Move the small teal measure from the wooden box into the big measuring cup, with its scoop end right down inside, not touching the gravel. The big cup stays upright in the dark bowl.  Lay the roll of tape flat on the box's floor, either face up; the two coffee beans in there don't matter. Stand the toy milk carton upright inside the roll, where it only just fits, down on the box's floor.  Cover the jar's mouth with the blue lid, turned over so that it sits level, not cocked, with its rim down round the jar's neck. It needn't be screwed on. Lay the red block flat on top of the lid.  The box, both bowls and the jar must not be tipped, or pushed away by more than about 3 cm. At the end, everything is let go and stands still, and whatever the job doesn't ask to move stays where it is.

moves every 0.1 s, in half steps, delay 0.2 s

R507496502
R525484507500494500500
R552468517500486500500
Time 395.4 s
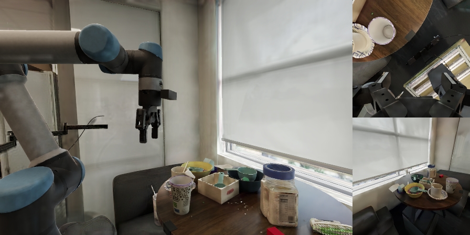C503 R474527388496600498474497403085

R582454527500478500500
R606446538502472499500
R631444549502466499500
R648446562502462499500
R663456576500460500500
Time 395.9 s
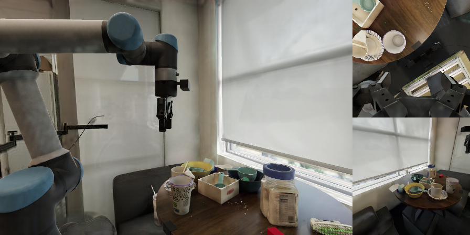C503 R493517395498600499491498400085

R671470589502458499500
R672488601503456501500
R669504610503454501500
R661522617500454500500
R647538619500456500500
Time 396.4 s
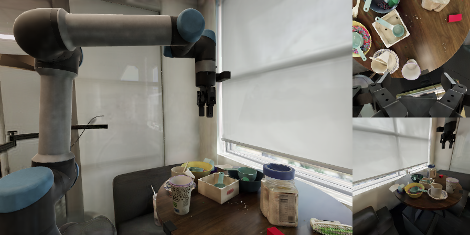C503 R531510415499600499523500403085

R629550616500460500500
R610558610501464502500
R588560598500468500500
R568556583500474500500
R547546563500480500500
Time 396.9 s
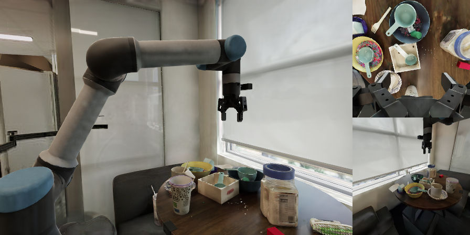C503 R560519440500600500552500414085

R527532540501488502500
R510518518501494502500
R500508506
R499506503
R498506501
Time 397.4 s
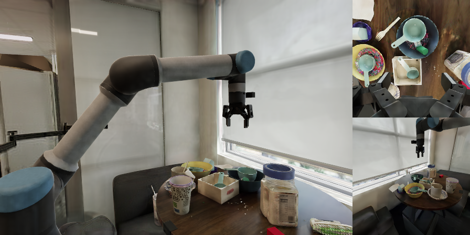C503 R567524448500600500559500420085

R498506501
R498504501
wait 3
R500502500505486496460
R501502502510470493460
R500500500510474493460
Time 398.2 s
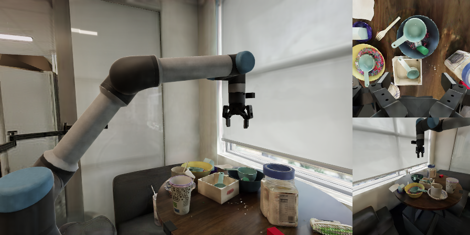C503 R567525449500600500560500420084

R500496500505488496469
R499494498499500498485
R501494497499500498494
R501494497
R501494497
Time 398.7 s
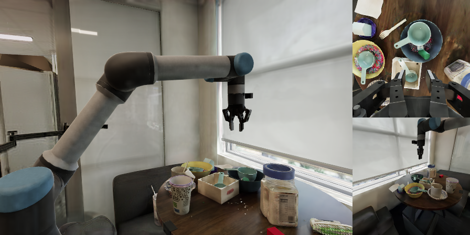C503 R566526449503600505570501428036

R499494498
hold
R500506500
R501528502504494499500
R497560503506484498500
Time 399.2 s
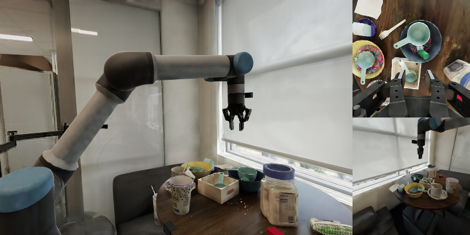C503 R566525449503600505570501428036

R490588503509476495500
R480610502511470494500
R468624498514468491500
R454628494514466491500
R443624491513466489500
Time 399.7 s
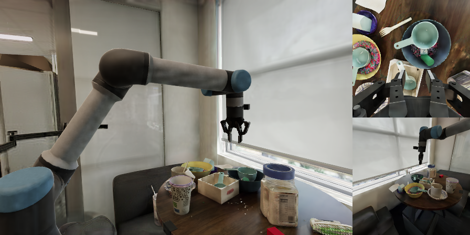C503 R564543449505599511580503440036

R436610489512468490500
R436594489510472491500
R444570488508478491500
R462544493505486494500
R484518495503492497500
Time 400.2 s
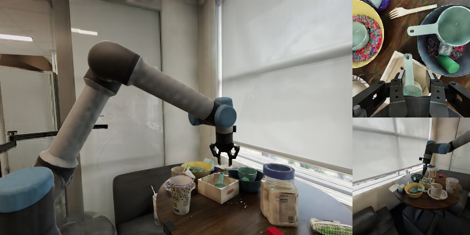C503 R550570447508597523593501462036

R497504499
hold
hold
hold
R500524500
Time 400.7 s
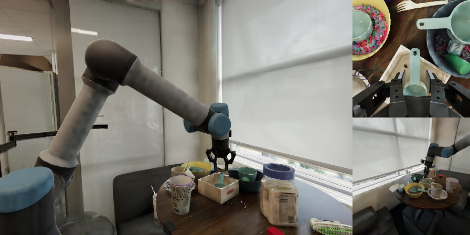C503 R548572447509597524594500466036

R498572501
R497592499
R496566499
R498524501
R498506501
R498506501
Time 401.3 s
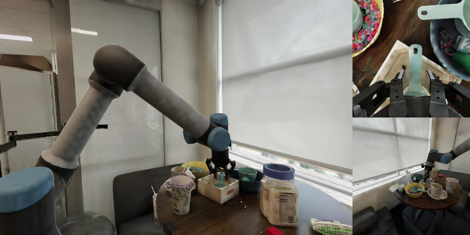C503 R548583447509597524594500466036

R498504501
R498504501
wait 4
R500502500500500500464
R500502500500500500464
R500500500500500500467
R500500500500500500479
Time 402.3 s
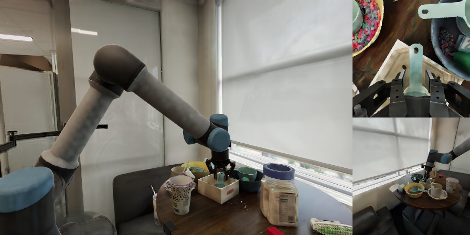C503 R547584447509597524594500466021

R500500500500500500479
R500500500500500500479
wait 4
R500488500
R500476500
R500466500
R503462501
R503460501
R503458501
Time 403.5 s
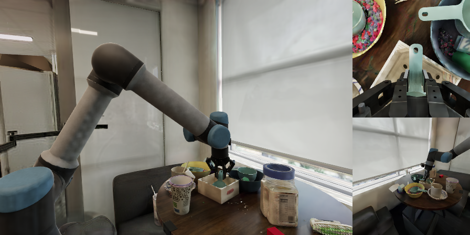C503 R547580446508597524594501466021

R503468501
R504466501
R504464501
R503456501
R503458501
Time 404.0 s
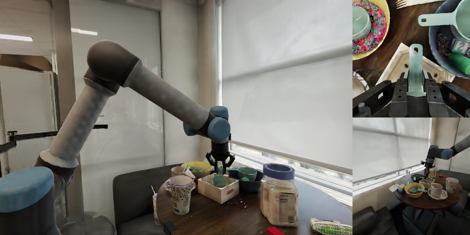C503 R547575447508597524594501466021

R502458499
R504458499
R504466499
R504478501
R504488501
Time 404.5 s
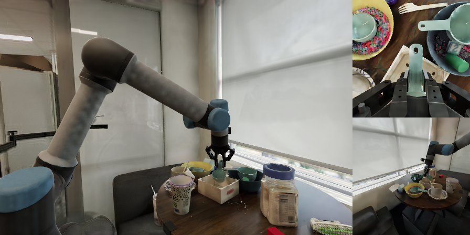C503 R547567447508597524594501466021

R504490499
R504490499
R502492499
R502492499
R502494499
R502496499
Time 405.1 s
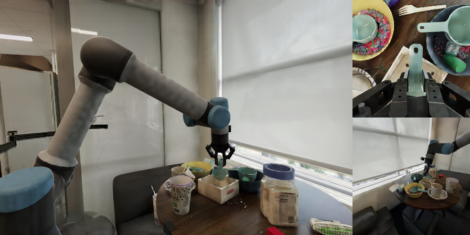C503 R547566447508597524594500466021

hold
hold
R513496507
R543490522504500499490
R582484547506500498490
R614482569510500497490
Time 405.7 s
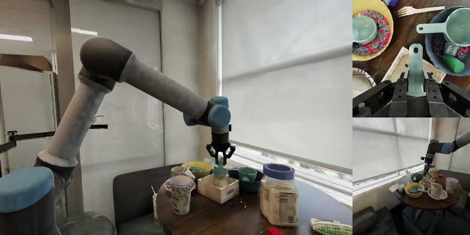C503 R550564448509596525594500466021

R633484584511500496490
R635488587513500496490
R624494587511500496490
R604500576510500497490
R578506561508500499490
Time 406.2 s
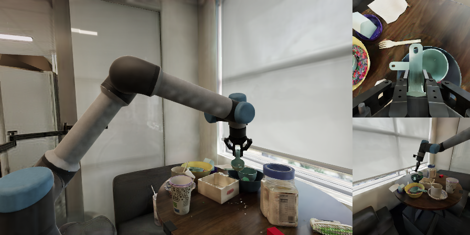C503 R575560463513594533594499466021

R547508542
R517510522
R502510508
R496512501
R499510503
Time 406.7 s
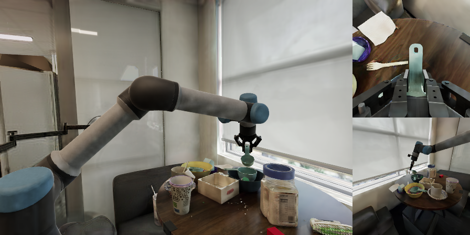C503 R589558473514592537594500465021

R499510503
R499508503
R496508501
R498506501
hold
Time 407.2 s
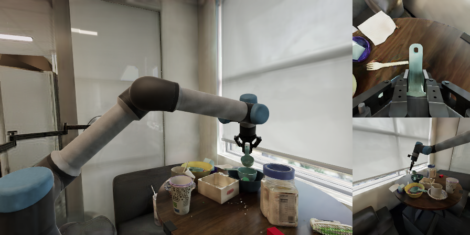C503 R589559473513592537594500465021

hold
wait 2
R500532500
R500592500
R500618500
R500580500
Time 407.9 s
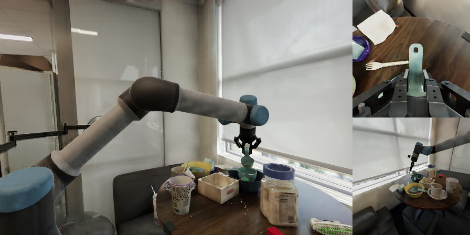C503 R589565473513592537594500465021

R500526500
hold
hold
hold
R498500501500500500514
R498500501500500500509
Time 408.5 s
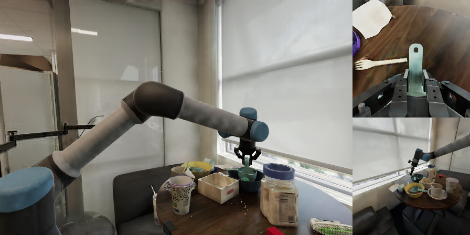C503 R589575473513592537594500465021

R500488500500500500509
R500474500
R500464500
R500458500
R502456499
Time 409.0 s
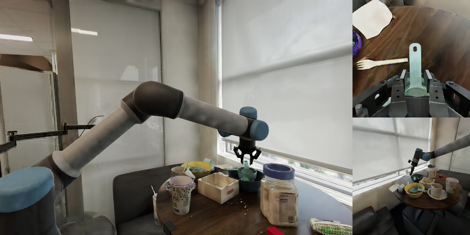C503 R588573473513592537594501465030

R502456499
R502470499
R502480499
R502488499
R502488499
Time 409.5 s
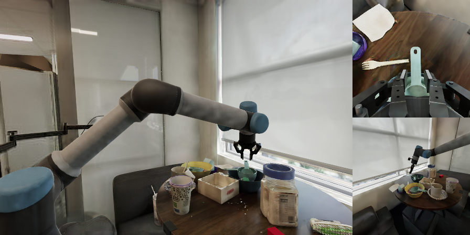C503 R588568473513592537594501465030

R502492499
R502496499
hold
hold
hold
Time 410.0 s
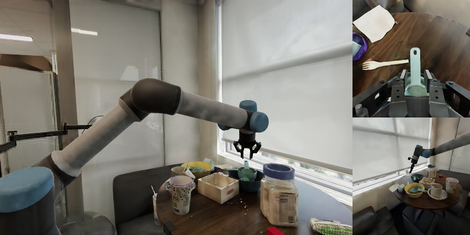C503 R589566473513592537594500465030

R508488466496504501500
R520460376483520507500
R523422262469538516500
R512440307475530514500
R491426274473534519500
R466416248469538522500
R469422277473534519500
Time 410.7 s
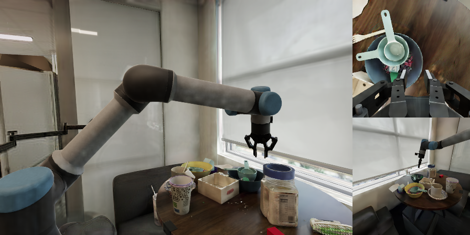C503 R591555439510597520586501449030

R460436322478526515500
R466458385485518511500
R471466402486516509500
R492494473495504504500
R500506500
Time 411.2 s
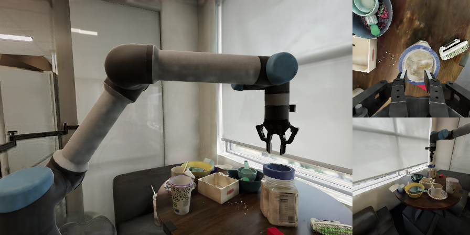C503 R584539397500600500572500431030

R500506500
R498508501
R500508500
R500506500
hold
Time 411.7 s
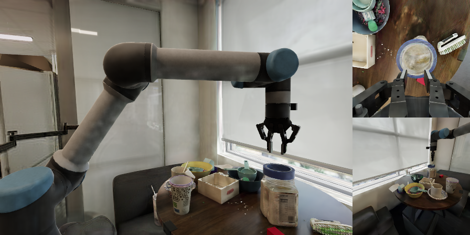C503 R583539397500600500572500431030

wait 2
R508540504
R518608511
R521636514
R512592511
R504530505
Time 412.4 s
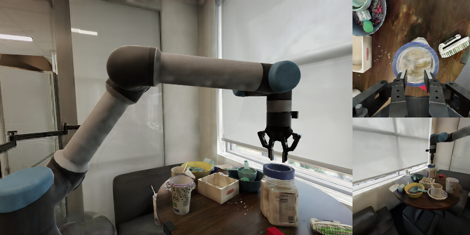C503 R586554398500600500572500431030

hold
hold
hold
R499502503500500500540
R501502502500500500540
R500500500500500500538
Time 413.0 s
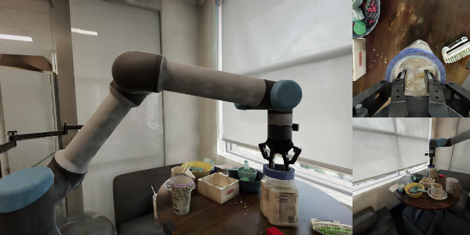C503 R587557398500600500572500431032

R500500500500500500534
R498500501500500500534
R500500500500500500534
R500500500500500500534
R500500500500500500534
R500500500500500500534
R500500500500500500534
R500488500500500500534
R500476500500500500534
R500466500500500500534
R500462500501500497534
R500458500501500497534
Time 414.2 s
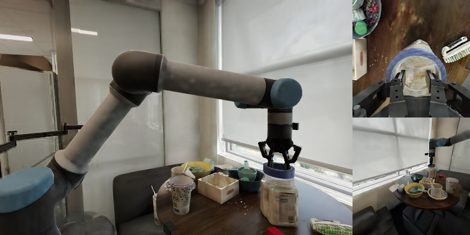C503 R586556399499600500572500431036

R502458499501500497534
R502470499500500500534
R504482499499500498534
R502490499499500498534
R504492499499500498534
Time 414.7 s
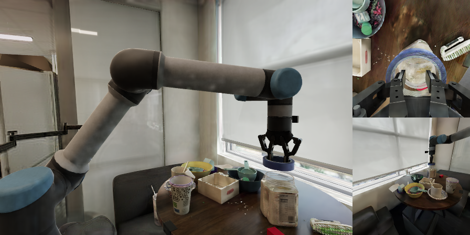C503 R586549399499600500572501431036

R502492499500500500534
R502492499499500498534
R500498500500500500534
R499498498500500500534
R500498500500500500534
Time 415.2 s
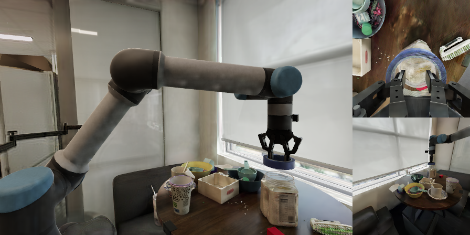C503 R586549399500600500572500431036

R502500499500500500534
R502500499500500500534
R499500498500500500534
R499502498500500500534
R484506522500500500534
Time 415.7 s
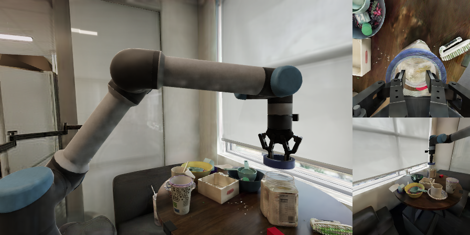C503 R587549399500600500572500431036

R444518581500500500534
R384538650500500500534
R331550694500500500534
R303554693500500500534
R309550657500500500534
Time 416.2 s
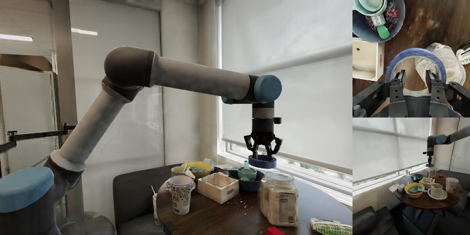C503 R570554420499600500572500431036

R360534601501500497534
R430514545501500497534
R483502512499500498534
R501498502500500500534
R501500502500500500534
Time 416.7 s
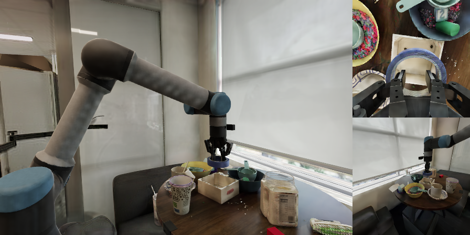C503 R543561441500600500572500431036

R499500503500500500534
R498500501500500500534
R500500500500500500534
R500500500500500500534
R500500500500500500534
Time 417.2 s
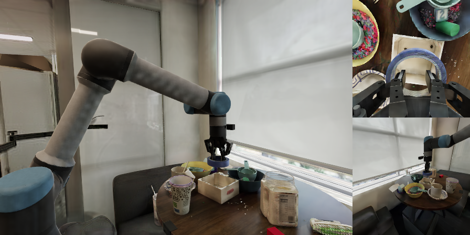C503 R543561441500600500572500431036

R500500500500500500534
R502534499500500500534
R502598499500500500534
R500624500500500500534
R497586499501500502534
R497528499501500502534
R497504499501500502534
R500502500500500500534
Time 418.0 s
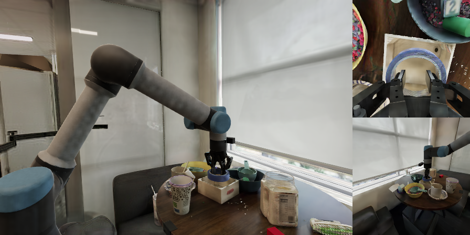C503 R543577441500600500572500431036

R500502500500500500534
R502538499500500500534
R502602499500500500534
R500628500500500500534
R497586499498500501534
R497528499498500501534
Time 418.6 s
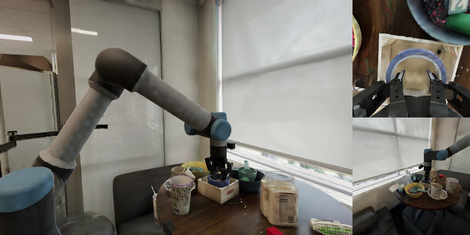C503 R543591441500600500572500431036

R498502501500500500534
R498502501500500500534
R498502501500500500534
R500500500500500500534
R500500500500500500534
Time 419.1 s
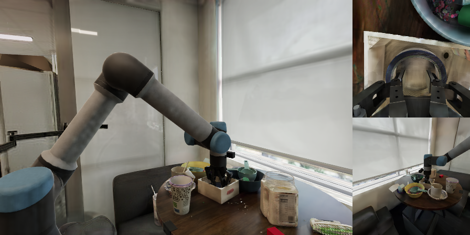C503 R543594441500600500572500431036

R500500500500500500534
R500500500500500500490
R500500500500500500490
R500500500500500500490
hold
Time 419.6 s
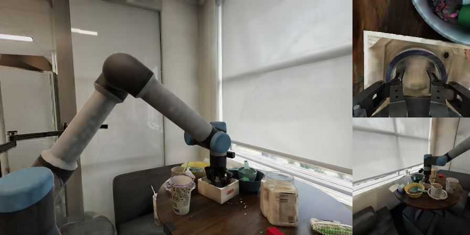C503 R543594441500600500572500431036

hold
hold
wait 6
R503462501
R503390501
R500356500
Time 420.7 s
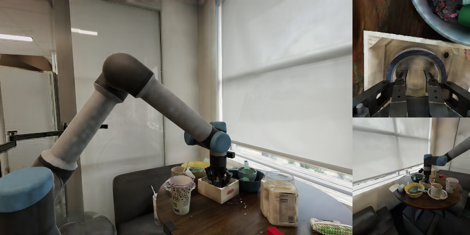C503 R543594441500600500572500431026

R500398500
R500464500
R503494501
R503496501
R503496501
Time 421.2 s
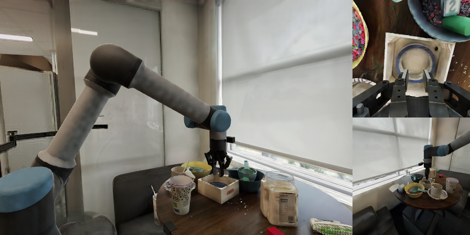C503 R543576441500600500572500431026

R503496501
R502496499
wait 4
R500488500500500500540
R500476500500500500540
R500480500500500500540
R500490500500500500538
R500500500500500500525
R500500500500500500513
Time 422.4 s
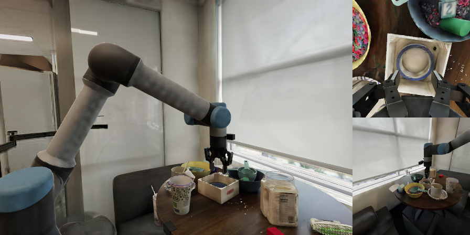C503 R543573441500600500572500431066

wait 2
R503500510
R512496538500502500500
R523492581500506500500
R529492625500510500500
R527494657501512502500
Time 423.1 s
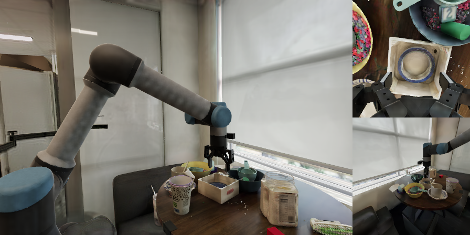C503 R545572447501600500572500430079

R516498677501512502500
R500500687499512503500
R484506688498512501500
R471508675498512501500
R466512649500512500500
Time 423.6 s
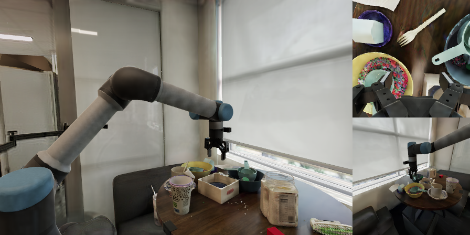C503 R549569481500600500565500424079

R465512614501510502500
R472514572
R485510532
R495510510
R497508503
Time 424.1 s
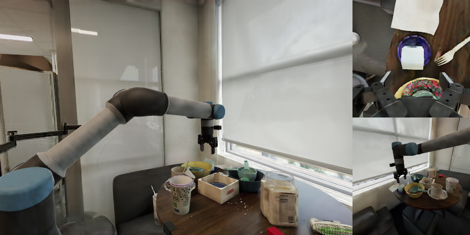C503 R542570509500600501560500420079

R498508501
R498508501
R498508501
R498506501
hold
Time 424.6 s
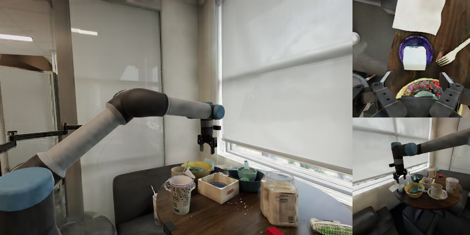C503 R542571509500600500560500420079

hold
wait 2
R506536506
R517600515
R521628519
R512586511
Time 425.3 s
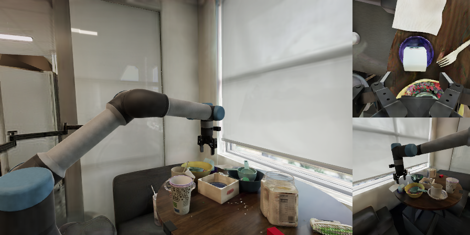C503 R543577510500600500560500420079

R503528503
hold
hold
hold
R500500500500502500460
R500500500500502500460
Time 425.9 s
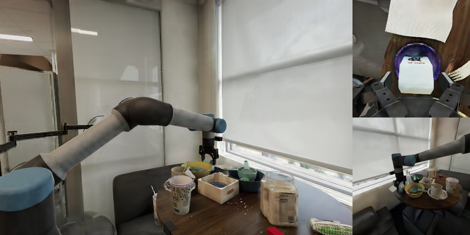C503 R545588512500600500560500420079

R500500500500500500460
R500500500500500500460
R500500500500500500460
R500500500500500500460
R500500500500500500460
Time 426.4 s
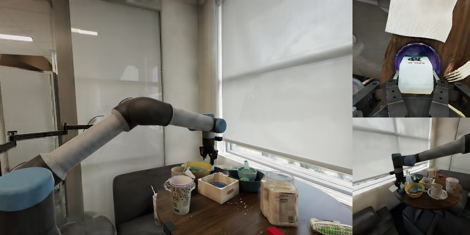C503 R545588512500600500559500419047

hold
hold
hold
hold
R500488500
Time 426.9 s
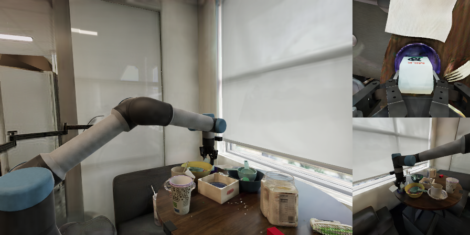C503 R545588512500600500559500419047

R500476500
R500466500
R503460501
R503458501
R503454501
R501458502
R503458501
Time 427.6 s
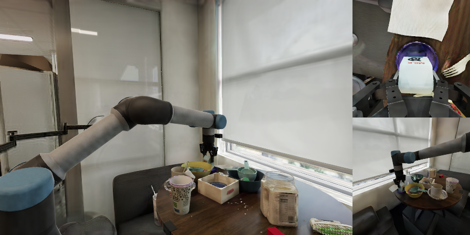C503 R545582511499600500559500419047

R503458501
R503454501
R503452501
R503454501
R503454501
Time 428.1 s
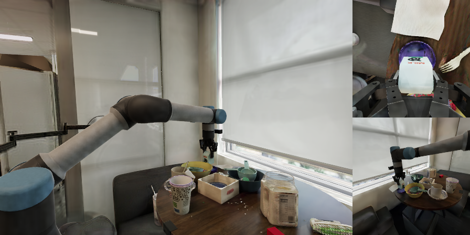C503 R545575512499600500559500419047

R502458499
R502468499
R502480499
R503486501
R503488501
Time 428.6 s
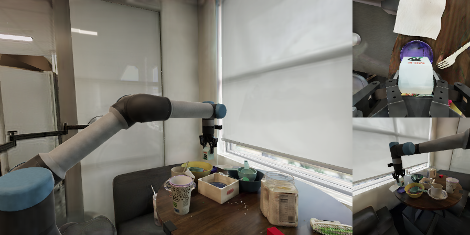C503 R545569512499600500559500419047

R503488501
R502494499
R502496499
hold
hold
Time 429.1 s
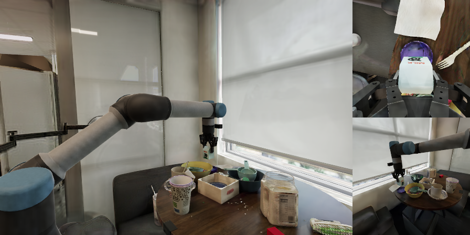C503 R545568512500600500559500419047

hold
hold
R503500491
R512498465
R524494430
R533492391
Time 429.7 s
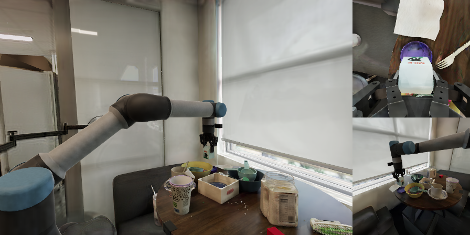C503 R545568510500600500559500419047

R533490359
R523492335
R511496322
R493500318
R480504324
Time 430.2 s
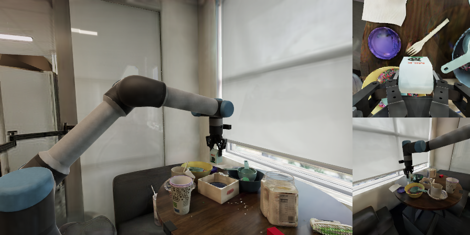C503 R551566479500600500559500419047

R466508339
R463510363
R462510394
R475506434
R487504471
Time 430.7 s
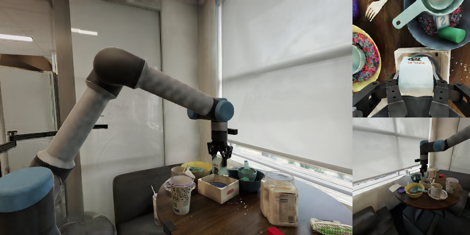C503 R545568445500600500559500419047

R498502492
hold
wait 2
R500514500
R500526500
R500530500
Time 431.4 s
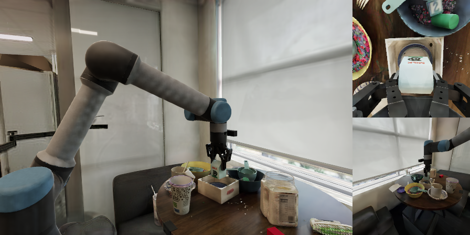C503 R543568441500600500559500419047

R497532499
R497534499
R497536499
R500532500
R498530501
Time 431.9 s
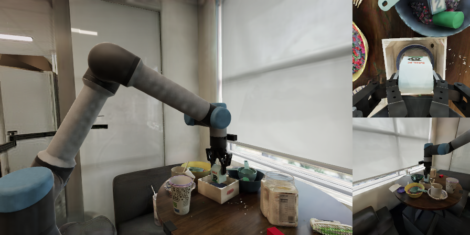C503 R543574441500600501559500419047

R497528499
R497526499
R497522499
R498522501
R498522501
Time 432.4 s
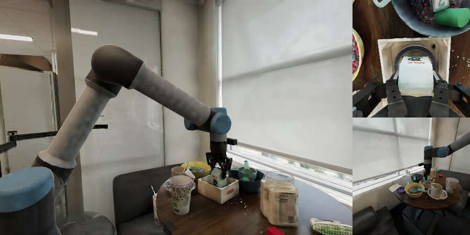C503 R543579441500600501559500419047

R498522501
R497522499
R497520499
R497520499
R498516501
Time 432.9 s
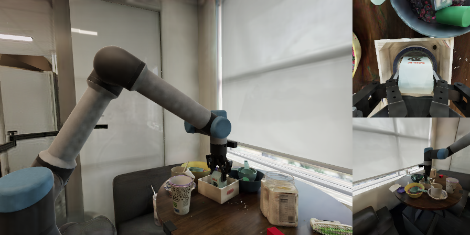C503 R543582441500600501559500419047

R498516501
R498516501
R498514501
R496514499
R496512499
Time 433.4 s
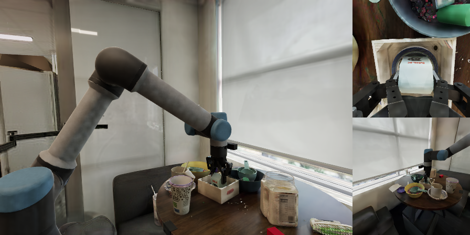C503 R543584441500600501559500419047

R497514499
R498514501
R498514501
R498512501
R498512501
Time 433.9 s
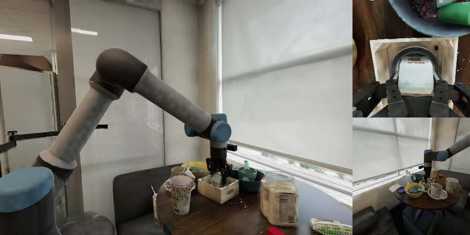C503 R543585441500600501559500419047

R498512501
R498514501
R496514501
R496514499
R496510499
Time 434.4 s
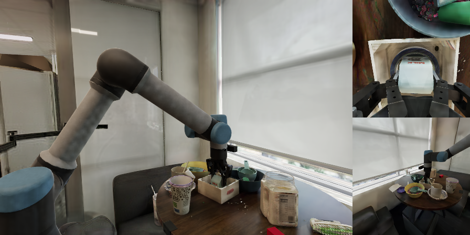C503 R544587441500600501559500419047

R498508501
R498508501
R498508501
R498504501
hold
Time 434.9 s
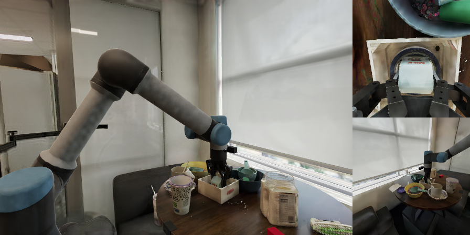C503 R543588441500600500559500419047

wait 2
R498502501500500500519
R498502501500500500519
R498490501500500500519
R498476501498500501512
R500466500
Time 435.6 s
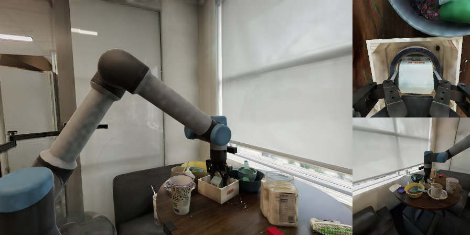C503 R543588441500600500559500419066

R503462501
R503460501
R503458501
R503458501
R503462501
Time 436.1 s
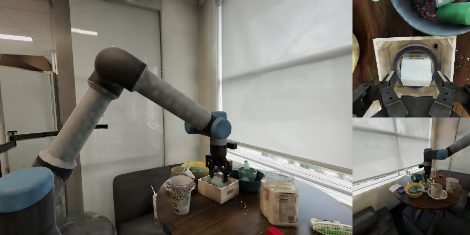C503 R543581441499600499559500419066

R503472501
R503482501
R503490501
R503490501
R503490501
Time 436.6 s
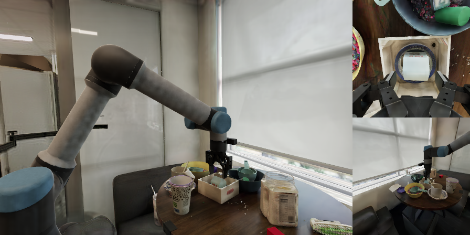C503 R543578441499600499559500419066

R503492501
hold
hold
hold
hold
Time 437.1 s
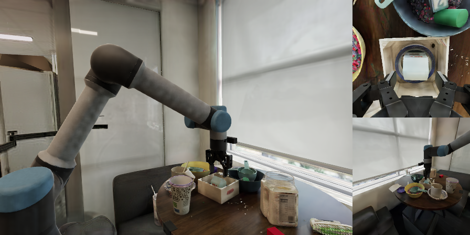C503 R543576441500600500559500419066

R500490500500500500460
R500478500500500500460
R500480500500500500460
R500490500502500499472
R500500500500500500488
hold
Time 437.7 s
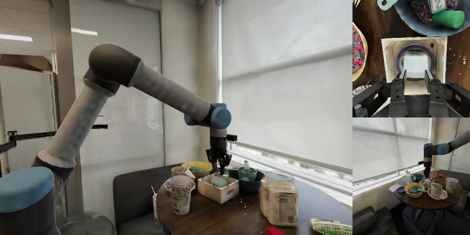C503 R543573441500600500559500419028

hold
R499504498
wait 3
R504502507
R515502533
R529500571
R538502607
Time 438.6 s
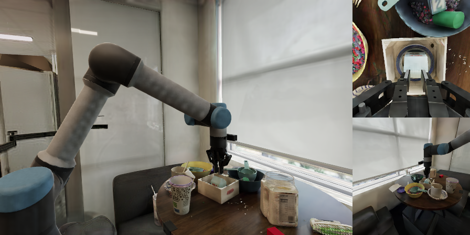C503 R544573443500600500559500419020

R541504636
R536510654
R525514666
R510518665
R497520656
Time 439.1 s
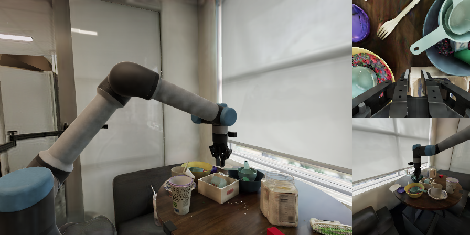C503 R552574472500600500559500419020

R488522634
R485520605
R488514567
R493508530
R496504508
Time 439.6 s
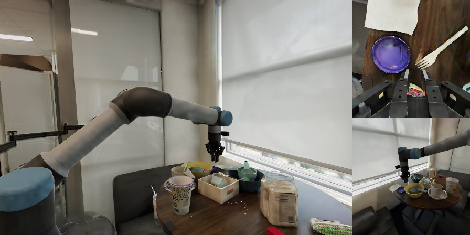C503 R551578500500600500559500419020

hold
hold
hold
R506534506
R519600515
R524628517
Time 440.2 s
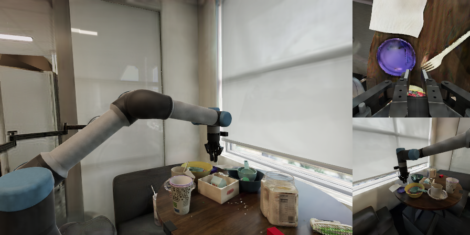C503 R551579501500600500559500419020

R514588512
R505528503
hold
hold
hold
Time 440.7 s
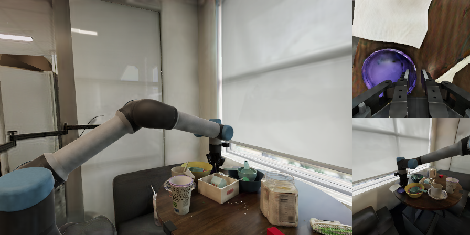C503 R554595503500600499559500419020

R500500500502500499480
R500500500502500499480
R500500500500500500482
hold
hold
hold
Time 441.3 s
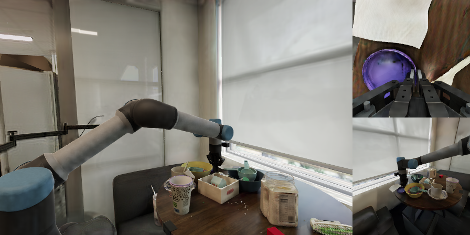C503 R554595503500600500559500419004

hold
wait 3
R501488502
R504476505
R504474505
R503472503
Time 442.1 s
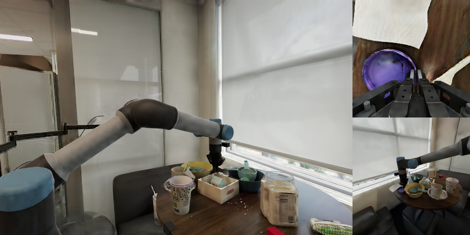C503 R554594503500600500559500419004

R501472502
R501470502
R501466504
R501464502
R503464503
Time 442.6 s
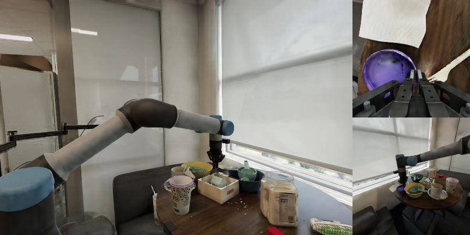C503 R554589503499600499559500419004

R503464501
R503462503
R501466502
R503464501
R501462502
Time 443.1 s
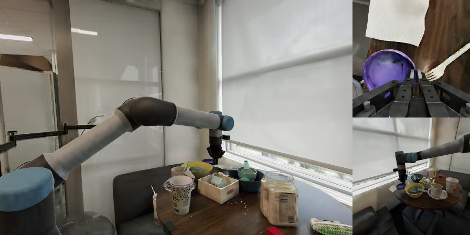C503 R554583503499600499559500419004

R503462503
R503474503
R503484501
R501492502
R501492502
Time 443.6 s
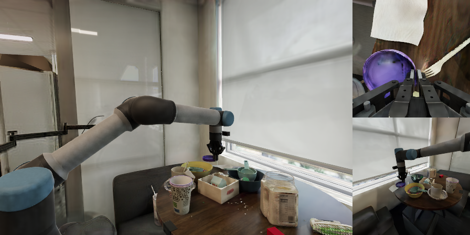C503 R554578503499600499559500419004

R503492501
R503496501
R501496502
hold
hold
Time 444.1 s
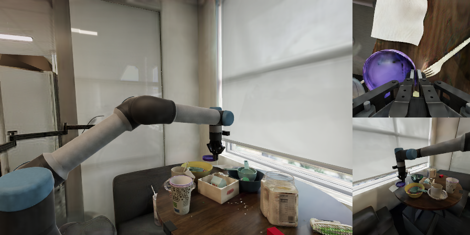C503 R554578503499600500559500419004

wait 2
R517488474500504500496
R558460400500516500496
R606424297500532500496
R630392201500546500496
R587422284500534500496
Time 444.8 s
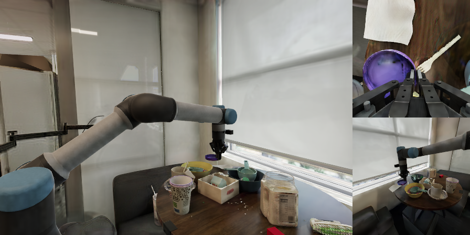C503 R563572488500600500552500415004

R566420259500538500496
R546418229500542500496
R538428255500538500496
R514438286500534500496
R498452316500530500496
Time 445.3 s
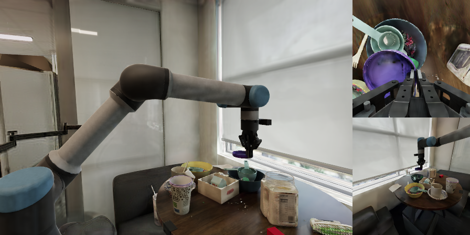C503 R579551427500600500522500402004

R494450309500530500496
R493478412500514500496
R497496476
hold
hold
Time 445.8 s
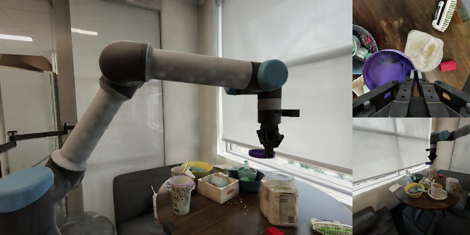C503 R579544401500600500507500400004

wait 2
R520528458
R552574379
R564596343
R540568393
R512528465
R500508500
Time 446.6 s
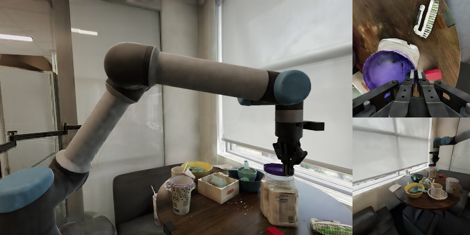C503 R587556381500600500507500400004

R500506500
R500506500
R500506500
R500504500
hold
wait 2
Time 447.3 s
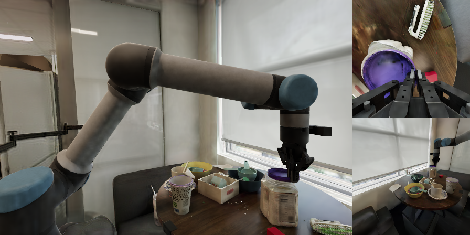C503 R587557380500600500507500400004

R500500500500500500526
R500500500500500500526
R500488500500500500526
R500476500500500500513
R500476500
R500478500506500500500
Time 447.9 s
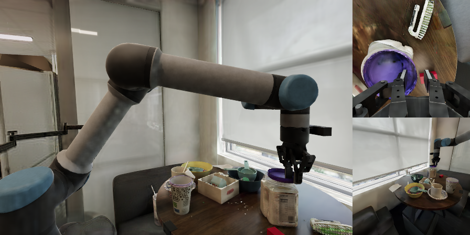C503 R587556380500600500507500400030

R501478497513500500500
R501478496523500501500
R503480495529500499500
R502486493536500501500
R502488493538500501500
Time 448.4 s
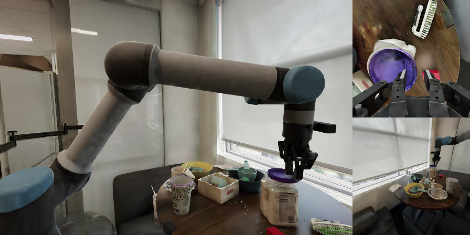C503 R587553380498600509507509401030

R499492492542500501500
R500494494542500501500
R500494494545500503500
R500498494545500503500
R501500491545500503500
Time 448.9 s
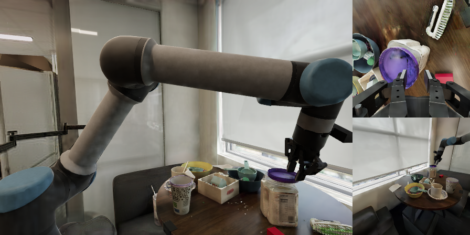C503 R587552379497590543507543410030

R501502491545500503500
R501504491545500504500
R500504494545500504500
R502504493545500503500
R502504493545502503500
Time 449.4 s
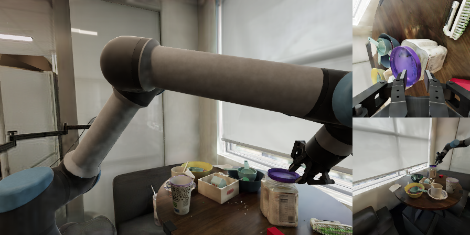C503 R587553377494569572505572431030

R501506491545502503500
R502506493543500503500
R503506495530500501500
R505504494523500501500
R503506495521500502500
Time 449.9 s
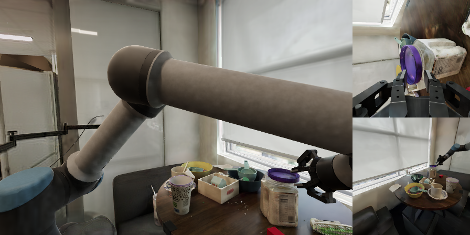C503 R587554376493542591503591458030

R503506495525500500500
R501504497519500500500
R501504496516502499500
R501504496515500501500
R503504495517502501500
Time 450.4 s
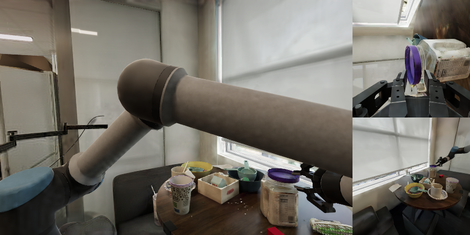C503 R587555376493528596502596472030

R503502497515500501500
R503504497513500500500
R501504497513500500500
R501502497508500499500
R501502497510502499500
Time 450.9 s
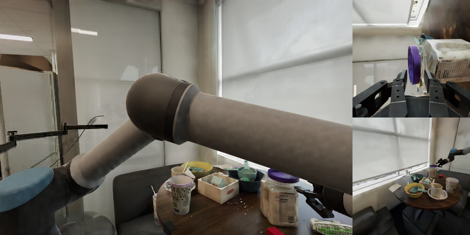C503 R588557375492516598501599484030

R503502497510500499500
R501504497513500500500
R501502497511500501500
R501504497511500501500
R503504497513500500500
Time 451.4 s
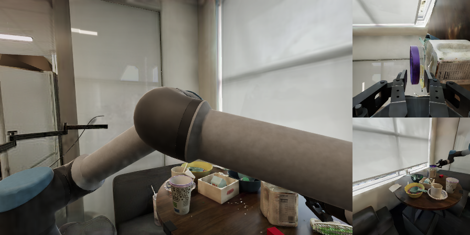C503 R587557375493508599501600492030

R501504497513500500500
R501502497511500501500
hold
hold
hold
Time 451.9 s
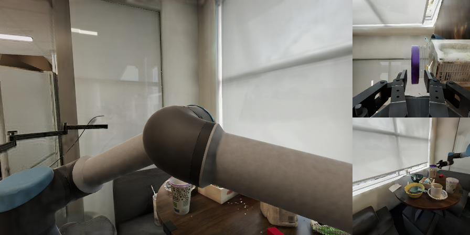C503 R588558375492499600500600501030

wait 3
R499498503
R499498504
R498498507
R499498509
R499498511
R499496511
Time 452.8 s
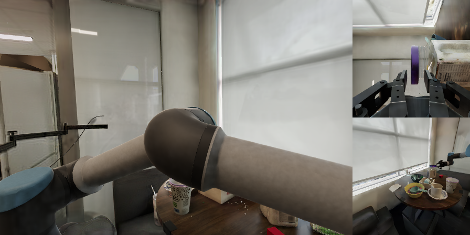C503 R588558375493499600500600501030

R499496509
R499496509
R501496508
R499494509
R499494509
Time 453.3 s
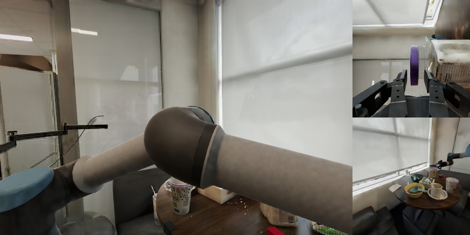C503 R588559377493499600500600501030

R499496509
R501496510
R499496511
R499496509
R498496507
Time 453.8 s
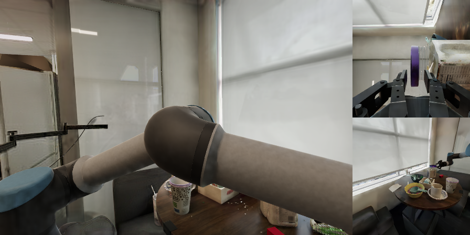C503 R588558378493499600500600501030

R499496504
R499496504
R499496504
R499496504
R501496502
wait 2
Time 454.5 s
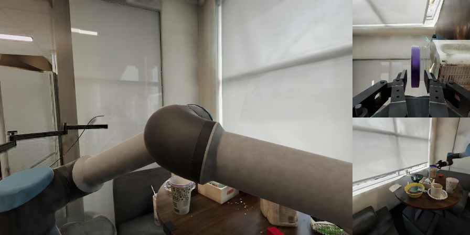C503 R587558379493499600500600501030

hold
R500502500500500500470
R500502500500500500470
R500500500500500500472
R500500500500500500485
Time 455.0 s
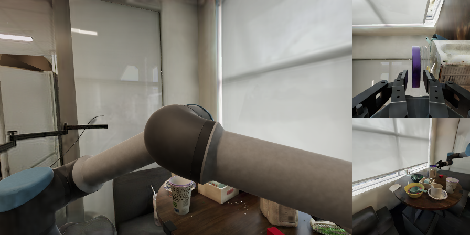C503 R587558379493500600500600500015

R500500500500500500485
R500500500500500500485
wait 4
R500492500
R500484500
R500474500501500483490
R500470500502500466490
R500468500502502453490
R500468500502502453490
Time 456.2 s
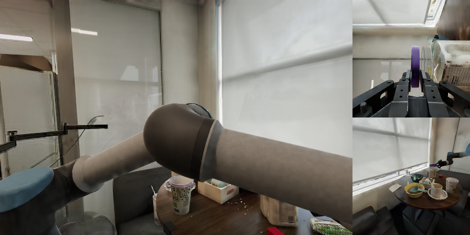C503 R587555379493499600509600501015

R500468500504500453490
R502468499503500451490
R502468499503500451490
R500470500502500453490
R499480498504500440490
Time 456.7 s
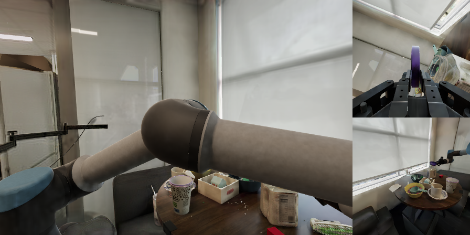C503 R587548379493500600545589503015

R499490498504500427490
R499498498507500403490
R499498498507500389490
R499498498509500377490
R500500500509500377490
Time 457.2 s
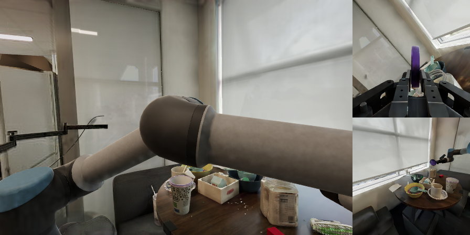C503 R587546379493500600584555506015

R501500497510500379490
R501502497508500380490
R501502497508500380490
R499502498508500380490
R499502498509500377490
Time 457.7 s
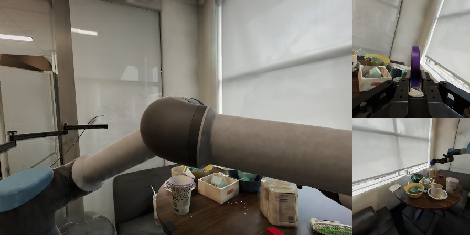C503 R587545379493500600588454506015

R499502498508500378490
R499502498509500394490
R499500498506500412490
R501500497505500437490
R501502497503500451490
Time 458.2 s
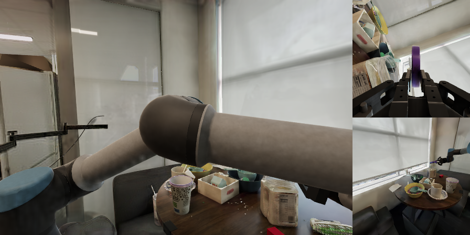C503 R587545379493500600521402501015

R502502499503500476490
R500502500501500489490
hold
hold
hold
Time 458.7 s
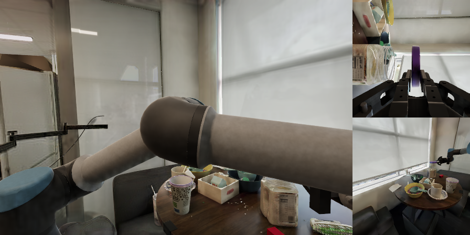C503 R587545379493500600500400500015

hold
R501512502504500501490
R499524504507500502490
R500528506509500501490
R500528506509500501490
R502526506508500499490
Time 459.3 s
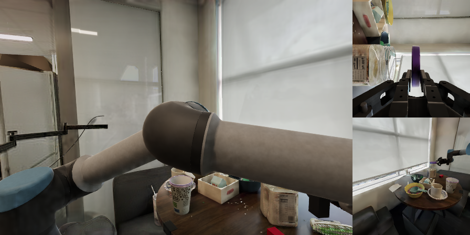C503 R587548380493497600501400497015

R500526506506500500490
R500520506504500501490
R499520504504500501490
R501520504506500500490
R501520504
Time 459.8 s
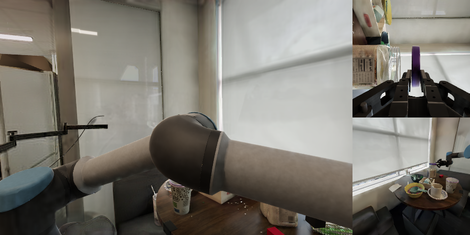C503 R587552381493492599501400492015

R500518506504500501490
R499516504
R499512503
R501510502502500499490
R501512502
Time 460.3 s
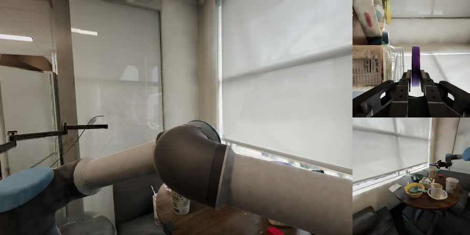C503 R587555381493489599501401489015

R501512502
R500512500
R500510500
R500512500
R498510501
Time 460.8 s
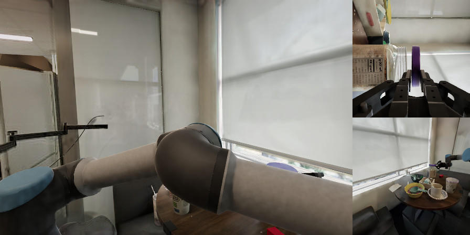C503 R587557382493488599500401488015

R499510503
R499510503
R501506502
R501506502
R499506504
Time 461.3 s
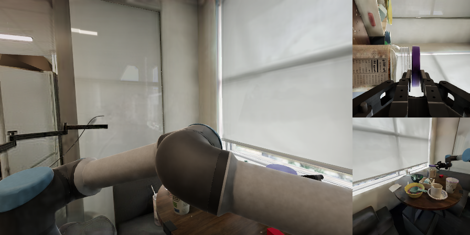C503 R587558382493488599501401488015

R500508506
R500508506
R500506506
R499504504
R499504504
R499502504
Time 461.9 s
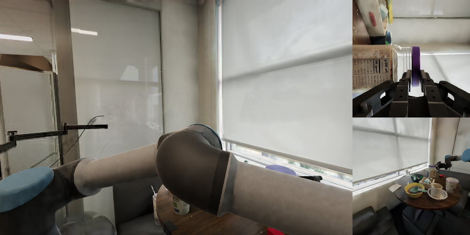C503 R587560383493488599501401488015

hold
hold
hold
hold
R500500500500500500514
R500498500500500500508
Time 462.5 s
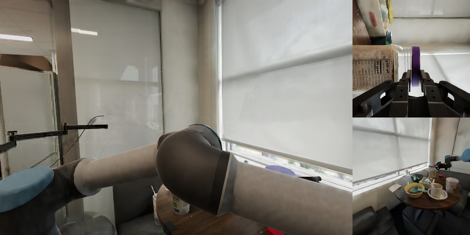C503 R587560383493488599501401488015

R500498494500500500508
R501498485
R502498480
R502500480
R501502485
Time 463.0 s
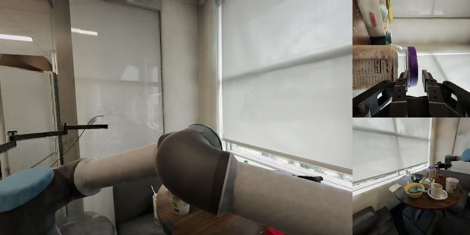C503 R587560382493488599500401488023

R501494483
R500486481
R502478479
R502474479
R501476483
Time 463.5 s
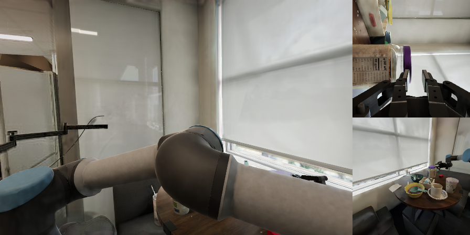C503 R587557379493488599501401488023

R501488489
R500496494
R501498496
R501502496
R501500496
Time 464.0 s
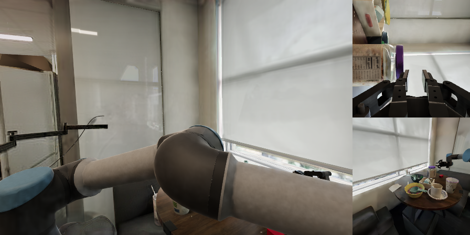C503 R588554377493488599501401488023

R501500496
hold
hold
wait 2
R493508498493492490527
R488514495485482480527
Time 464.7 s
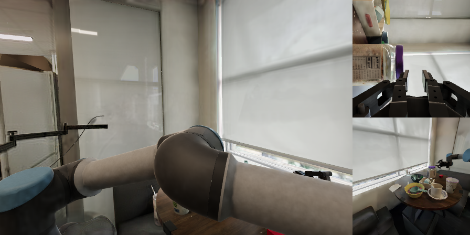C503 R588554377493488599501401488023

R484516495480474471525
R484512497480474469512
R484512497480474469500
R484512497478474469500
R486512496478474469500
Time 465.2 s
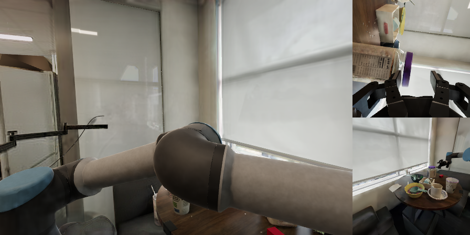C503 R585558375476505597482402500050

R485510499478474469500
R485510499478474469500
R485510499478474469500
R484510497480474469500
R486508496480474469500
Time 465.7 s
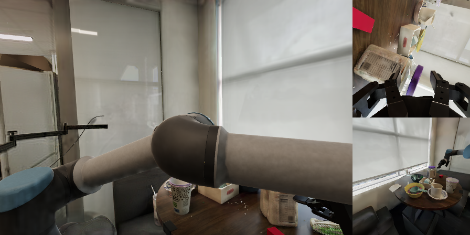C503 R582561374462526589461409510050

R484510497480474469500
R487510498477474467500
R485510499478474469500
R486508496478474469500
R486510496480474469500
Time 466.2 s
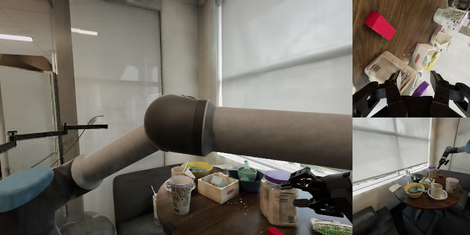C503 R578565372454552572436425514050

R486510496479474467500
R487510498480474469500
R486508496478474469500
R486510496478472469500
R486510496477472467500
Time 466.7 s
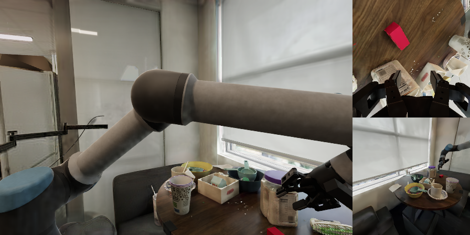C503 R575569370457573552418444510050

R487510498480472469500
R489508497480476471500
R491504499488484481500
R491502499488484481500
R491504499488484481500
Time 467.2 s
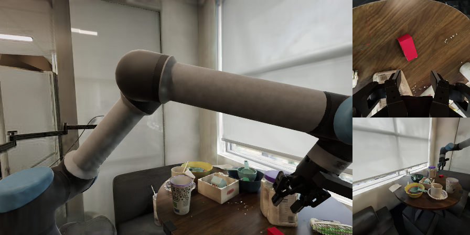C503 R573572369466588533407464501050

R491504499487482479500
R494502500488484481500
R494502500488484483500
R492502501488486483500
R494502500491488484500
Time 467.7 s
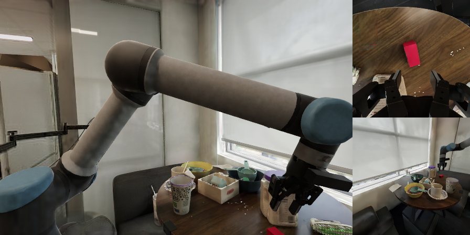C503 R571574368477595520403478492050

R494502502491488486500
R496502501492488488500
R494500502493490490500
R494500500493492490500
R494498502493492490500
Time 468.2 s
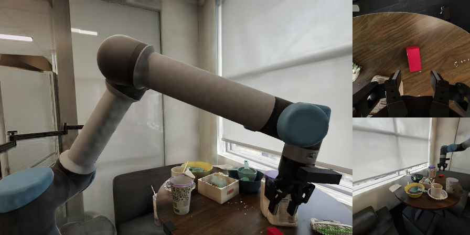C503 R571575367485598512402487485050

R496500501493492490500
R497498503496494493500
R496500501496494493500
R496498501496492493500
R496500501495492491500
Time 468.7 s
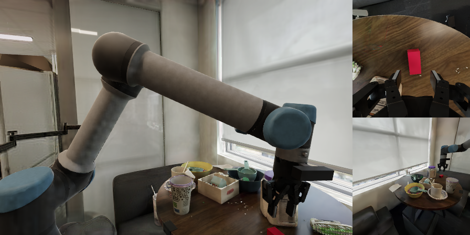C503 R570576367491599507402492481050

R496498501495492491500
R496500501494492489500
R494500502493490490500
R494500502493492490500
R497498503496494495500
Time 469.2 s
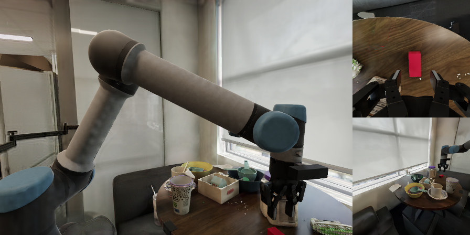C503 R569577366497600502403498475050

R499496503
R499496504
R499498503
R499498503
hold
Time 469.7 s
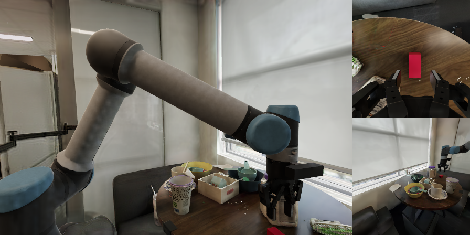C503 R569577366500600500404500473050

hold
R503536501
R503606503
R500636506
R497594505
R497532503
R498506501
R498504501
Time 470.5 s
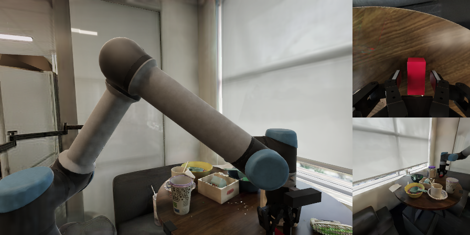C503 R569594367500600500404500473050

hold
R500504500
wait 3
R500500500500500500460
R500500500500500500460
R500500500500500500460
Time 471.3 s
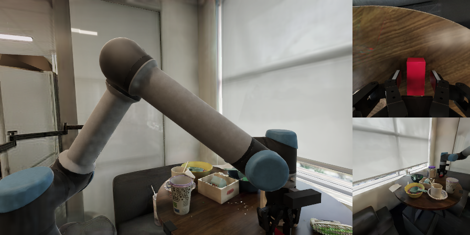C503 R569595367500600500404500473049

R500500500500500500468
R500500500500500500473
R500500500500500500473
R500500500500500500473
hold
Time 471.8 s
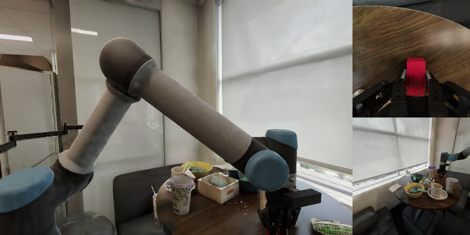C503 R569594367500600500404500473027

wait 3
R500488500
R500476500
R500466500
R502470499
R502480499
R502490499
R502494499
R502494499
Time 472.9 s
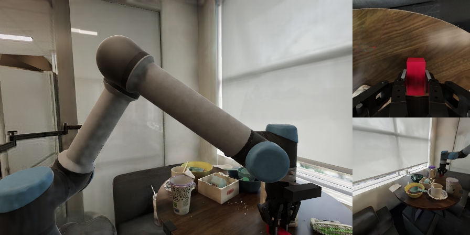C503 R569590367499600500404499473027

R502494499
R502494499
R502496499
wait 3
R508478504
R524428516
R539362532
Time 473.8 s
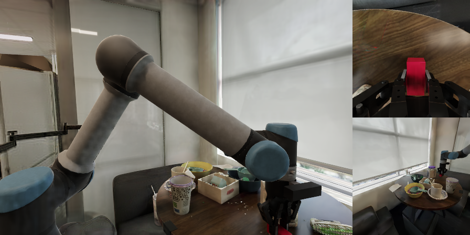C503 R569590367500600500404500473027

R541308544
R526288550
R509304548
R498362534
R497434518
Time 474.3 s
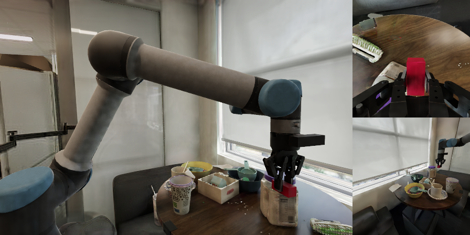C503 R576551376500600500404500473027

R497484505
hold
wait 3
R524528536
R567576607
R582600640
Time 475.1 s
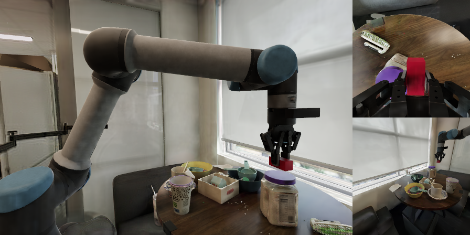C503 R576543379500600500404500473027

R552570597
R514526531
R500504500
R502504499
R502504499
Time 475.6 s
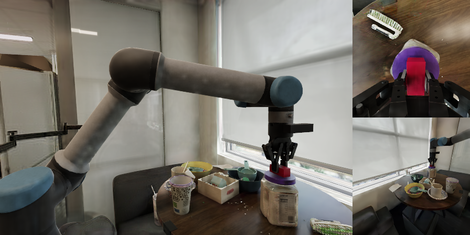C503 R586555396500600500404500473027

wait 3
R500502500500500500523
R500500500500500500523
R500488500500500500523
R499476498500500500515
R500466500
R500462500
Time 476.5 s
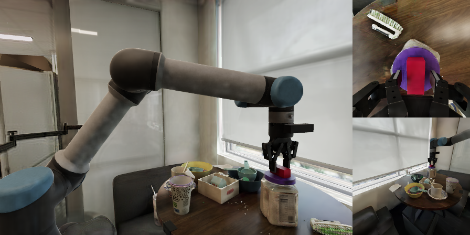C503 R586554396500600500404500473050

R500460500
R500460500
R500458500
R500458500
R498456501
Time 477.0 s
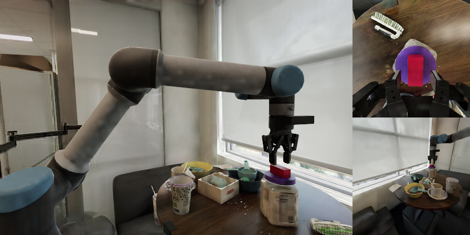C503 R586547396499600500404499473050

R498458501
R500468500
R500482500
R500490500
R498494501
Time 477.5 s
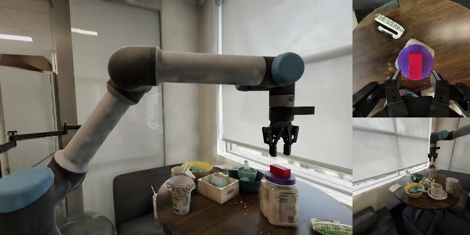C503 R586541396499600500404499473050

R498494501
R498494501
R500494500
hold
hold
hold
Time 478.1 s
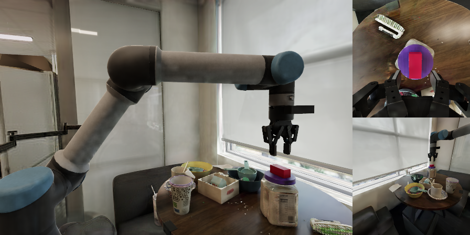C503 R586541396500600500404500473050

hold
hold
hold
hold
hold
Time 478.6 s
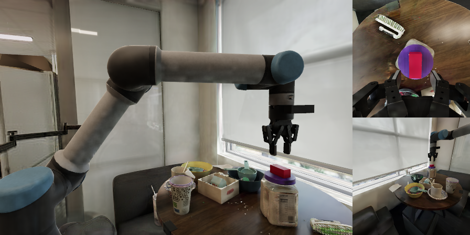C503 R586540396500600500404500473050

hold
hold
hold
hold
hold
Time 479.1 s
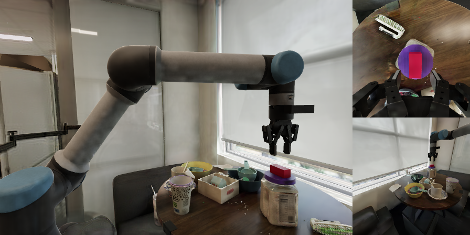C503 R586540396500600500404500473050

hold
hold
hold
hold
hold
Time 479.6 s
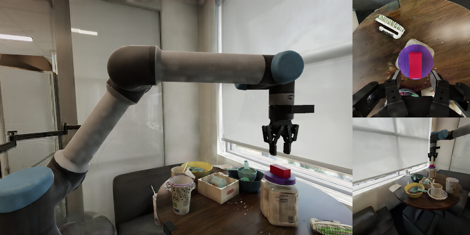C503 R586540396500600500404500473050

done
